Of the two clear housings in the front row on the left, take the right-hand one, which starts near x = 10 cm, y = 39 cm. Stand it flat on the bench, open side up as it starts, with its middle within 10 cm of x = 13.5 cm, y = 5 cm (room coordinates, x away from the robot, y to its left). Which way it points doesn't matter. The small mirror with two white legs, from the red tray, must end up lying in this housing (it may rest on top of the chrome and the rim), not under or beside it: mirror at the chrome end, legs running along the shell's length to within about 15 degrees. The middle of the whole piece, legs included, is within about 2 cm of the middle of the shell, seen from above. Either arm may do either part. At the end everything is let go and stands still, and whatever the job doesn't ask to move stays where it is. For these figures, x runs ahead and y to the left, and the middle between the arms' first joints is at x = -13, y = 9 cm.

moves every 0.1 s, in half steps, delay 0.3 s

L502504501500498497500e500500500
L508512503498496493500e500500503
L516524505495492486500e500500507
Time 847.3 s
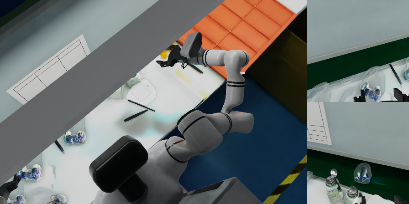C571 R509773391427558535543499591064e568750316 L372772269475581553590500543065e407752207

L525536507493486480500e499502512
L531548506490482474500e499502514
L538554504486480472500e498502516
L540558501482478471500e498502516
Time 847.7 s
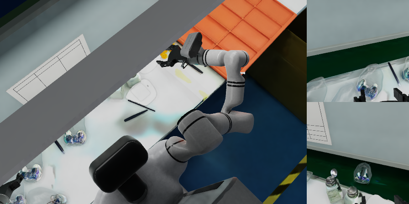C571 R509773391427558535543499591064e568750316 L375777270479585549586492550065e407752208

L544560496479474471500e498502519
L545560491477472474500e498502519
L544560486473472479500e498502519
L539556482472472484500e500502520
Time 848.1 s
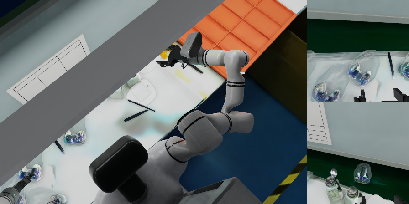C571 R509773391427558535543499591064e568750316 L384790270491593535572482567065e407753211

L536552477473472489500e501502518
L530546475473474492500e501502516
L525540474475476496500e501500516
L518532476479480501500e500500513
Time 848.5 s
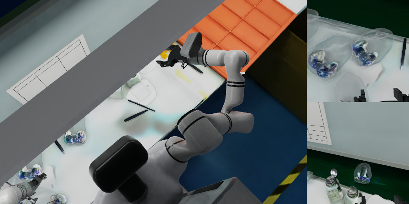C571 R509773391427558535543499591064e568750316 L392802266498599515553488584065e406753215

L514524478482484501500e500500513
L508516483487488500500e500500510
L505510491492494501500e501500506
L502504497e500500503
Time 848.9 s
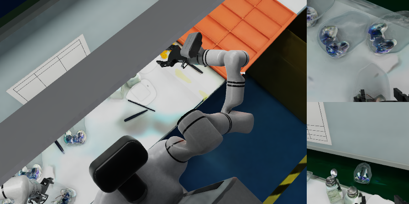C571 R509773391427558535543499591064e568750316 L397809260499600498538502592065e406753218

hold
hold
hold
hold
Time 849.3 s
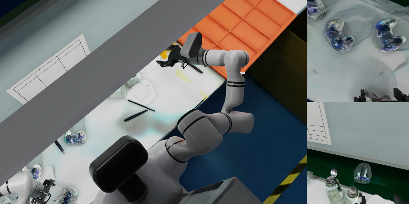C571 R509773391427558535543499591064e568750317 L397810259498600495536505593065e406753219

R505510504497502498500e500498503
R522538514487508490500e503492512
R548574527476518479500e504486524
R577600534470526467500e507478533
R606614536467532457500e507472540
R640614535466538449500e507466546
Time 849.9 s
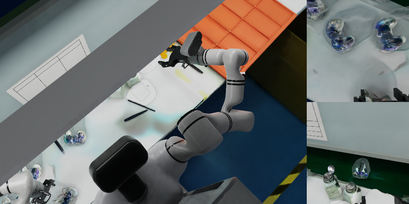C571 R514782393434567533549505587064e569748319 L397810259498600495536506593065e406753219

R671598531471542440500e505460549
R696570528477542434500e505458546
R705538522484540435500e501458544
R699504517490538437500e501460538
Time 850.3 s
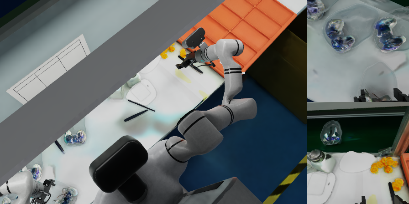C571 R542806399473593526573503568064e570742327 L397810259498600495536506593065e406753219

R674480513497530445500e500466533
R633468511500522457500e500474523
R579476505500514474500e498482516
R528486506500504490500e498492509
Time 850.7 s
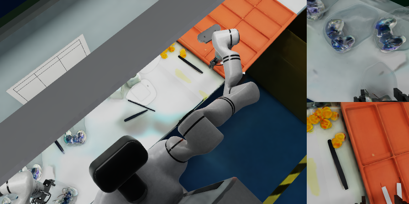C571 R583810402522596518584472546064e570736334 L397810259498600495536506593065e406753219

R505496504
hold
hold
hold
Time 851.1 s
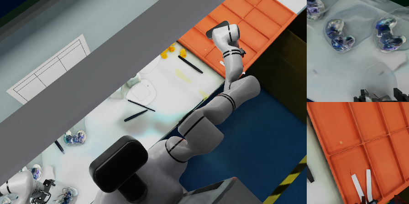C571 R593807403534593517583463541064e570733337 L397810259498600495536506593065e406753219

R499506504502498504460 L505504509499498502460
R498512506504498508460 L511508519496494502460
R499514504504500511470 L514510524496494502473
R499516502503498512489 L513508525496496502492e483484522
R499510502504500508500 L509506517e474478510
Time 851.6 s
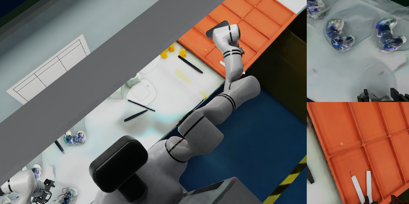C571 R593808404531593518583464542032e570733336 L398811261498600493533507594033e406753221

R500512500502500507500 L504504518497500500500
R496514505503498510500 L510506520494496501500
R499516504504500511500 L516508528496496502500
R499514504504498511500 L515508527496496502500e489486527
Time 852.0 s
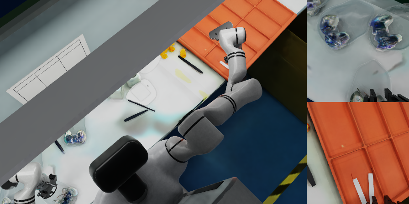C571 R592810405525595521585468542022e571733335 L401813264497599489530511595026e404751226

R500510500501500508500 L509506517e482480517
R499510502502500507500 L502508514499498502500
R498510506504498508500 L504514511
R499514504503500510500 L507516513500498500500
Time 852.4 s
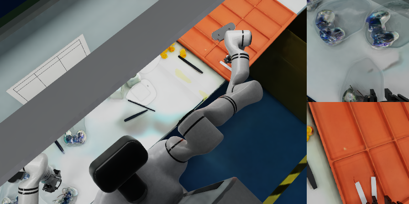C571 R592813405518596523587474543022e572734334 L404814269496599486527514595026e404750231

R502514501504500508500 L507516510497498500500e493490509
R498508506504498508500 L505514509e490488510
R499508502501500506500 L503508510
R499508504 L502510504
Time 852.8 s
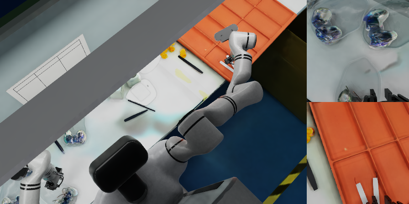C571 R592815406512596526587477543022e572734334 L405818270496599484524517596026e404749233

R498508509 L500510503
R499510504 L500510500
R499508504 L501510498
R498510503 L501508498e490492497
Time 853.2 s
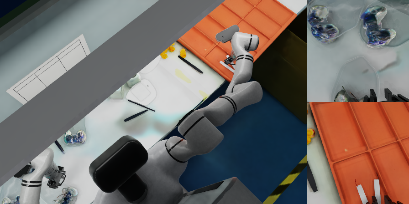C571 R592817407510596526588479543022e571734334 L405820271496599484525517595026e403748234

R498508503 L498508499e488490496
R499508502 L496506499
R500508503 L500506500
R499508502 L500506500
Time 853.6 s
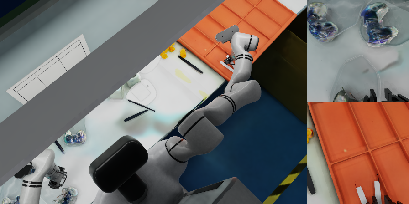C571 R592819407510596526588479543022e570734335 L405821271496599484525517595026e402748233

R499506502 L500506500
R499508502 L500506500
R499508502 L500506500
R499508502 L500506500
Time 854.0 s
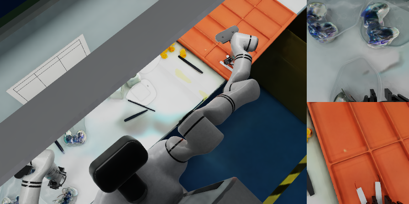C571 R592820408510596526588479543022e570734336 L405822271496599484525517595026e402748233

R500508503 L501508498
R500508503 L501508498
R499506504 L500508500
L500504500
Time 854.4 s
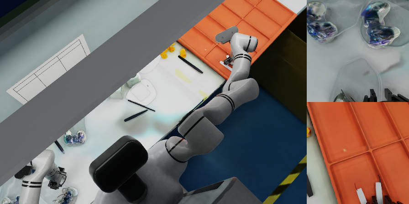C571 R592822408510596526588479543022e569734337 L405823271496599484525517595026e402748233

hold
hold
hold
R500502500502500501494 L502500501500498500474
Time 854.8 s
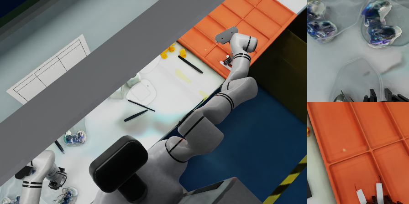C571 R592823408510596526588479543022e568734338 L405824271496599484525517595026e402748232

R499504502502500501494 L502500501500498500474
R500504500500500500488 L500500500500500500487
R499502502500500500491 L500500503500500500495
R499500502500500500495 L500500503500500500495
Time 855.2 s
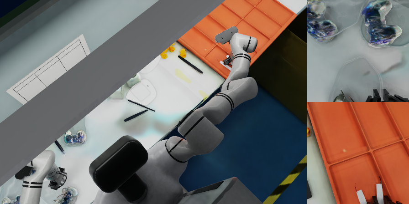C571 R592823409510596526588479543017e568734338 L405824270496599484524517596006e403748232

L500500503500500500495
hold
hold
R500500500500500500504
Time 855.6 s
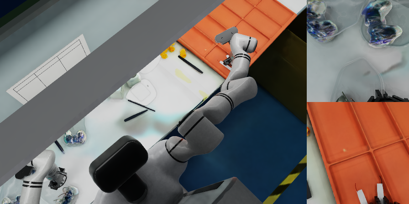C571 R592823409510596526588479543011e568734338 L405824270496599483524517595005e403748233

hold
R496488502 L506490499
R492478501 L511482499
R494472501 L514478495
R497476498 L512478494
R496476499 L514478495
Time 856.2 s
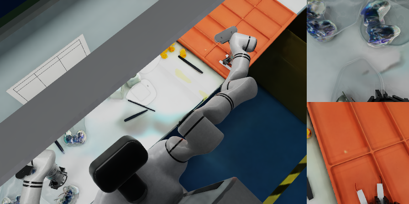C571 R590821409509596527588480543011e568734338 L406823271496599484524516596005e403748233

R496474499 L514476495
R494472501 L514476495e485484503
R494474501 L512478494e482480504
R500486500 L501488496
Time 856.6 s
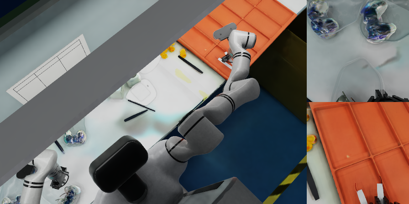C571 R588816410509596526588480543011e570733337 L409818271496599484524516596005e402747234

R504496498 L498496496
R505500496 L499498494
R504500498 L498500493
R502500497 L498500493
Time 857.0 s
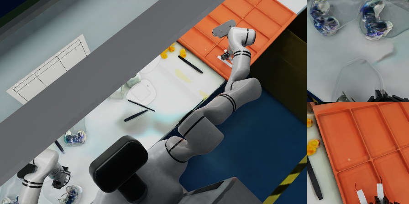C571 R587813410509596526588479543011e571732336 L411815271496599484524516596005e400745235

L499500494
L499500494
hold
hold
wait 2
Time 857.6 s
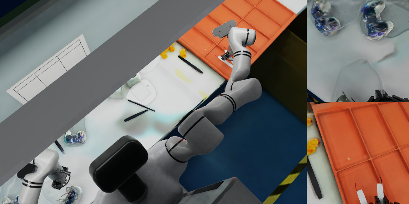C571 R588813410510596526588479543011e571732336 L410815270496599484524517596005e400745236

hold
L505500506501502498495e500498503
L518500522502510497495e502494517
L537500541502520494495e503488538
L559500558502528491495e509482557
L574500567503534490495e516476571
L586498572503540490495e522470580
L591498568502542491495e531462587
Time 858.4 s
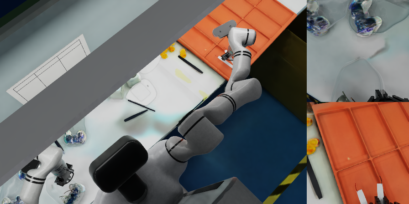C571 R588813410510596526588479543011e571732336 L417816276498599484536516592005e402743242

L595498563500544493495e541456587
L591498555501544496495e551454585
L586500552501540498495e559450581
L576502546500536503495e568450573
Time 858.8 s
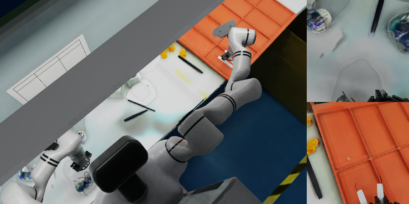C571 R588813410510596526588479543011e571732336 L435816289500599484563512577005e408736258

L566504546504534505495e572452563
L555504543505530506495e572456551
L545504540507526508495e569462541
L536502538507522508495e565468530
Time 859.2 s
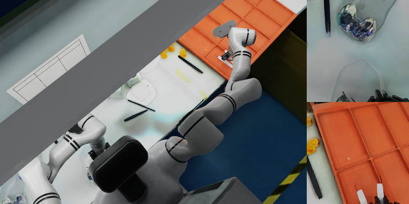C571 R588813410510596526588479543011e571732336 L450817298494599485581513557005e419726272

L529502535507518508495e556474523
L521502529507512508495e542482515
L514500518505508504495e525490507
L507500508e508494503
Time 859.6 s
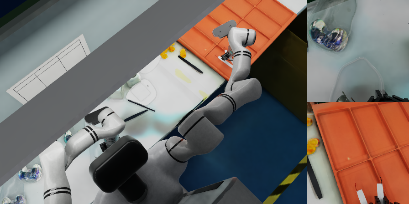C571 R588813410510596526588479543011e571732336 L457818306487599491588516545005e431719279

hold
hold
hold
hold
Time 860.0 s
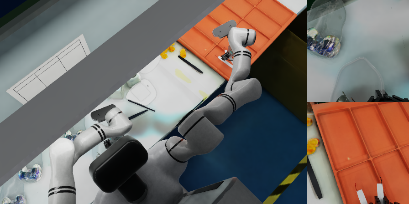C571 R588813410510596526588479543011e571732336 L459818308485599493589517542005e435718281

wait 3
L500510500
L500522500
L501528498
L502526497
L502516497
L500512497e509496502
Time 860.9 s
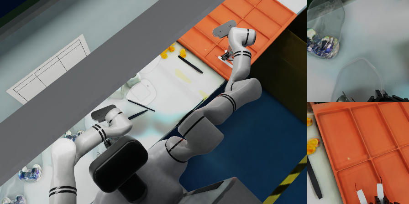C571 R588813410510596526588479543011e571732336 L459821308485599493589517542005e436719281

L498514499e509494502
L502506501
L504502501
L503502500500500500518
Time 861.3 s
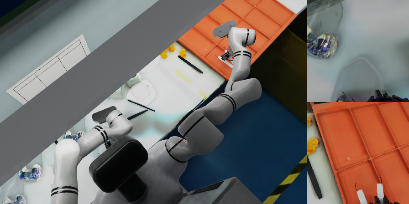C571 R588813410510596526588479543011e571732336 L458824308485599493589517542005e438720280

L503502500500500500518
L503502500500500500514
hold
hold
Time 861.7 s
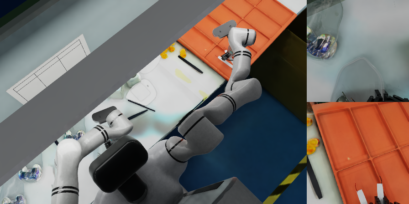C571 R588813410510596526588479543011e571732336 L458824308485599493589517543019e438720281

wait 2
L503488500
L504476501
L503470502
L500470503
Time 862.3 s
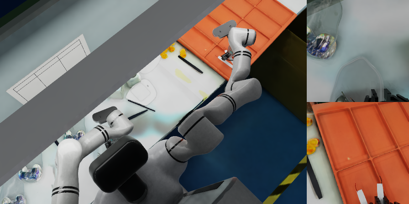C571 R588813410510596526588479543011e571732336 L459824308485599493589517542022e438719281

L500470503
L502470504
L502482501
L500494500e500486503
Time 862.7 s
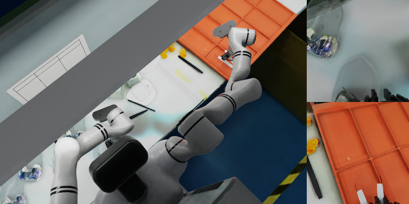C571 R588813410510596526588479543011e571732336 L460818308485599493589517542022e438716281

Le502488501
hold
hold
hold
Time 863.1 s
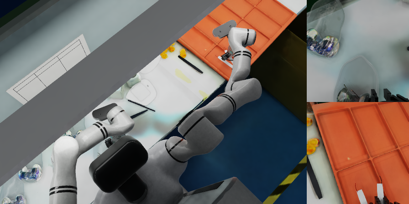C571 R588813410510596526588479543011e571732336 L460816308485599493589517542022e437713282

L496496499500500497500e490498500
L491490493496500492500e470498497
L481482485493498487500e445500490
L466474479493496482500e419500480
L448466475494494478500e397502466
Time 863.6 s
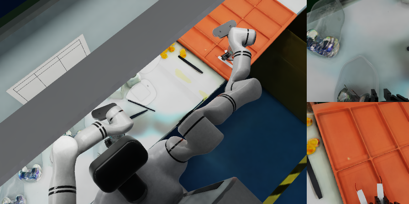C571 R588813410510596526588479543011e571732336 L460815308487599492590515542022e433713281

L430462469494494478500e385506449
L414464461497492480500e383510430
L402466450501492483500e383512410
L391470438503492487500e392510394
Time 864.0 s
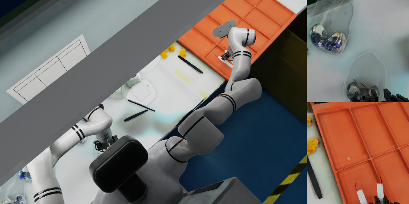C571 R588813410510596526588479543011e571732336 L451808303503599487591503542022e416713273

L387476428503492492500e407508385
L391480418501494498500e425506384
L402486414e445502392
L419488422499496504500e462498405
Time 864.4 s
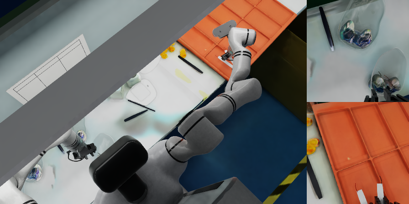C571 R588813410510596526588479543011e571732336 L431801291514599490589492545022e395715255

L439492435501496506500e475496425
L465496460e487496455
L486498482e495498484
L498500496
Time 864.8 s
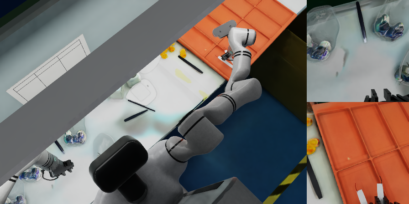C571 R588813410510596526588479543011e571732336 L414798276512599491588494546022e385716237

hold
hold
hold
R473494489
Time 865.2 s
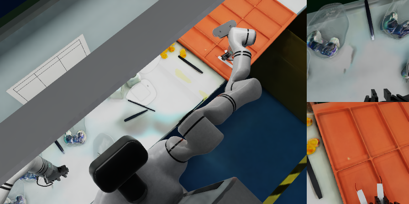C571 R588813410510596526588479543011e571733335 L412798274511599491588494547022e384715233

R445488480499504502500
R435492473
R465498480
R463498479500502500500
R448494472
R435494470499502502500
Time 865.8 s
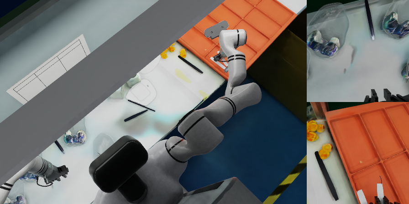C571 R577810406509596526589480542011e571736332 L412798274511599491588494547022e384715233

R466498479
R464498478499500502500
R449496468499504502500
R437498461
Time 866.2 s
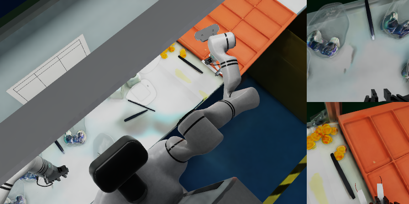C571 R567809401509596526590481539011e570740330 L412798274511599491588494547022e384715233

R463500476
R464502475499502502500
R454500462
R440502454499502502500
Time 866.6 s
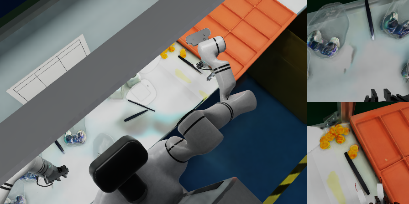C571 R557808395509596525591482537011e568743328 L412798274511599491588494547022e384715233

R465502473
R465502473499502502500
R454500462
R440502454499502502500
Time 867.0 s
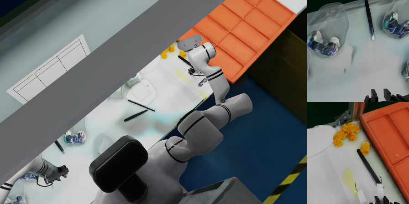C571 R548808388509597524592483535011e566747326 L412798274511599491588494547022e384715233

R465502473
R464502472499500502500
R454500462499504502500
R439502455
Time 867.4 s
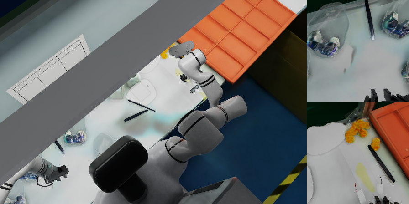C571 R540808381509597524593484532011e562751325 L412798274511599491588494547022e384715233

R462502473
R464502472500502503500e493502502
R454500462e488504506
R446500456499502502500
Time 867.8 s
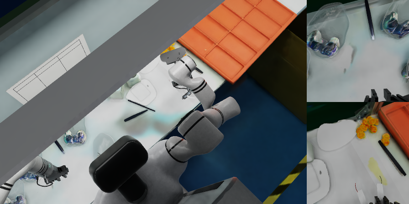C571 R531808374508597523594485531011e557754324 L412798274511599491588494547022e384715233

R464500475
R462500473
R453500463500502500500e476504512
R440502454500502503500e471504515
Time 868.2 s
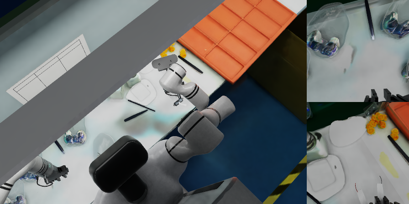C571 R522809366508597522595486527011e554755325 L412798274511599491588494547022e384715233

R466498476
R464498475499500502500
R451500462499504502500
R438502452499502504500e458502515
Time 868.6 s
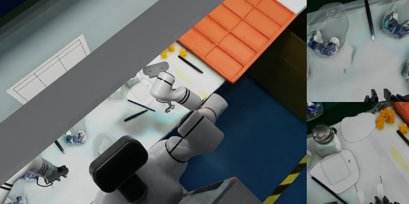C571 R513809359507597522596487525011e548757326 L412798274511599491588494547022e384715233

R462500471e484490523
R467498477500498500500
R453498466500502500500
R440500454499502502500
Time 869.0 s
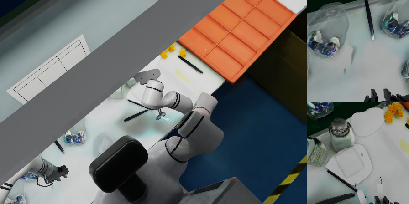C571 R505809351506598521597489522011e541758328 L412798274511599491588494547022e384715233

R465500473
R466500476500498500500
R454500462500504500500e452484523
R441500452499500502500e439484521
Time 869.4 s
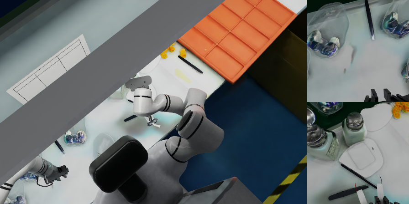C571 R496809344506598521597489520011e533756331 L412798274511599491588494547022e384715233

R461498475
R462500473500500503500
R454500462
R442500450499502502500e434488497
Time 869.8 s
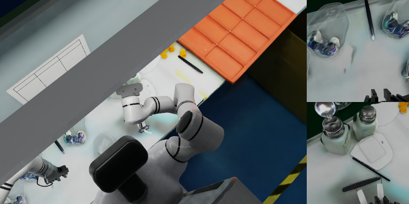C571 R487809337506598521598490518011e524754334 L412798274511599491588494547022e384715233

R465500470e460482509
R464500472499498502500
R454500465500502500500
R439500451500502503500
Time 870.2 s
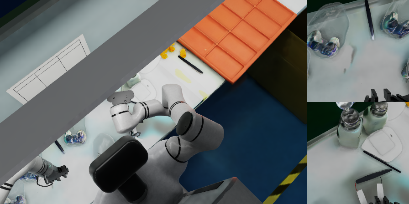C571 R478809329506598520599491515011e514753332 L412798274511599491588494547022e384715233

R462500468e459480501
R463500469499500502500e460474507
R453498469500502500500
R446500456499502502500
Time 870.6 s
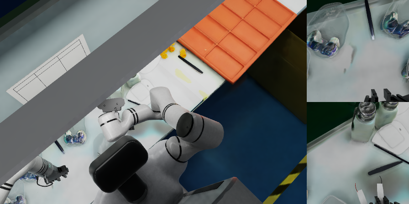C571 R469810321505598520599493512011e504751329 L412798274511599491588494547022e384715233

R464500468
R471500475500502503500e469474501
R470500477e467468507
R472498484
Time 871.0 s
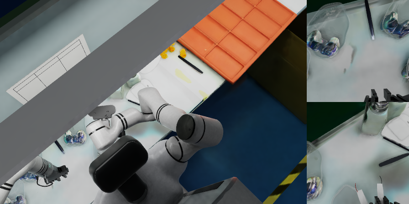C571 R461810315505598519599492511011e496747328 L412798274511599491588494547022e384715233

R478498486
R482500484500502500500
R485500486e480472510
R487500490e479466517
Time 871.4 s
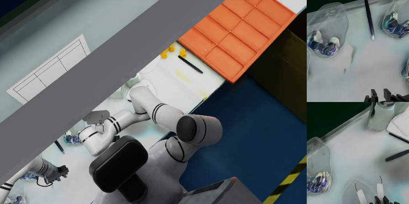C571 R456810311505598520599493509011e491743327 L412798274511599491588494547022e384715233

R487498500
R490498497
R491500493
R490500490499500502500e484472511
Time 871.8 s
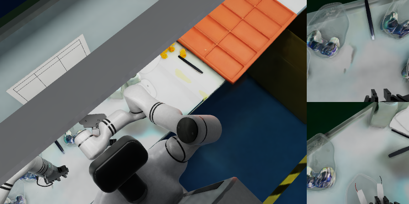C571 R454810309505598519599493508011e487739327 L412798274511599491588494547022e384715233

R492500494e485464519
R495496506
R498498506
hold
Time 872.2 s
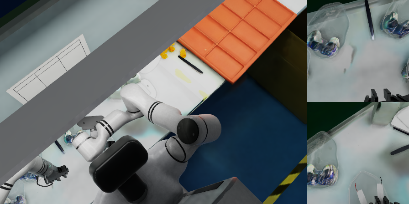C571 R452810307504598519599494508011e485736328 L412798274511599491588494547022e384715233

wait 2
R494514505
R490528507
R494522505
R496518502e495488504
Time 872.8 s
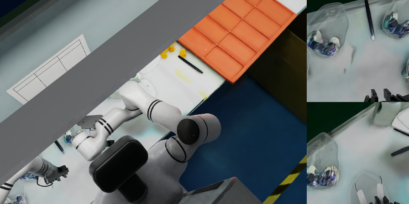C571 R451811308504598519599494508011e485734329 L412798274511599491588494547022e384715233

R493520502e494484505
R491516505
R494514505
R496510502
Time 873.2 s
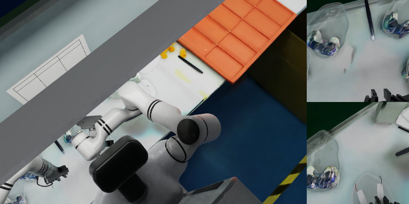C571 R450815309504598519599494508011e484734329 L412798274511599491588494547022e384715233

R500510500e495488504
R501512498e494484505
R498508503
R499510502
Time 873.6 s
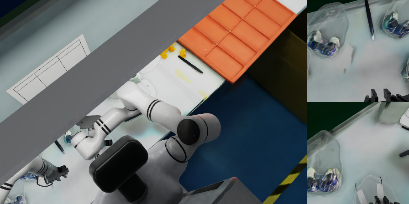C571 R449818309504598519599494508011e484733329 L412798274511599491588494547022e384715233

R500508500
R501504498
Re496492502
Re496492502
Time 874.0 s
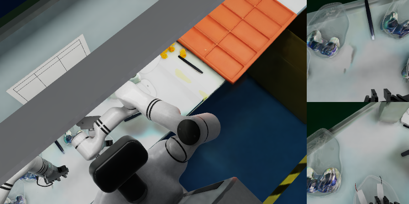C571 R449820310504598519600494508011e483731329 L412798274511599491588494547022e384715233

hold
hold
hold
hold
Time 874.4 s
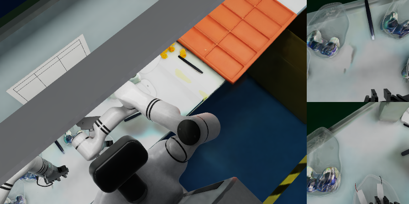C571 R449820310504598519599494508011e483731329 L412798274511599491588494547022e384715233

hold
R500502500500502500514
R499502502500502500510
R500500500500500500506
hold
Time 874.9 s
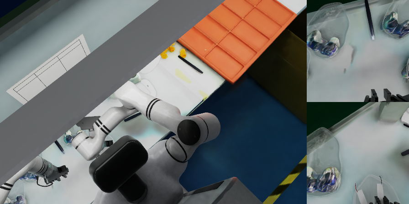C571 R449820310504598519600494507014e483731330 L412798274511599491588494547022e384715233

hold
hold
R498474496
R497448490
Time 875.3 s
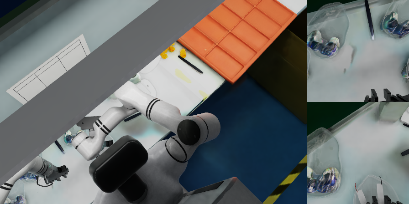C571 R449820310504598519600494508021e482730330 L412798274511599491588494547022e384715233

R501432483490500500500
R510426477478500499500
R516422477471502498500
R520424475467502497500
R513456490481502498500
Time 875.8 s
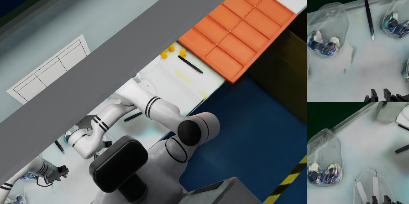C571 R450807305505599511599494509021e483726333 L412798274511599491588494547022e384715233

R505488504
hold
hold
hold
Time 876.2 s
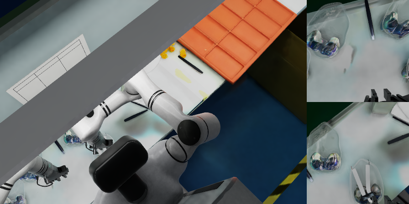C571 R452797302506600497599494509021e486723339 L412798274511599491588494547022e384715233

hold
hold
hold
hold
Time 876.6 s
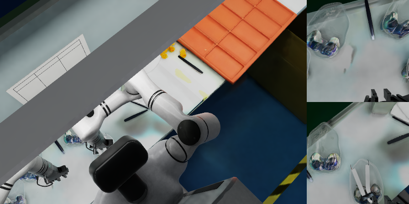C571 R452797302506600497599494508021e486723339 L412798274511599491588494547022e384715233

hold
hold
hold
hold
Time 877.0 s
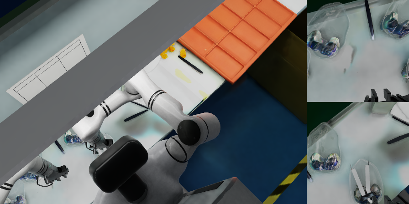C571 R452797302506600497599494508021e486723339 L412798274511599491588494547022e384715233

hold
hold
hold
hold
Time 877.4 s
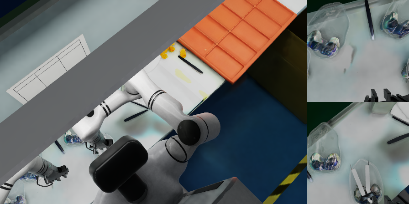C571 R452797302506600497599494508021e486723339 L412798274511599491588494547022e384715233

done
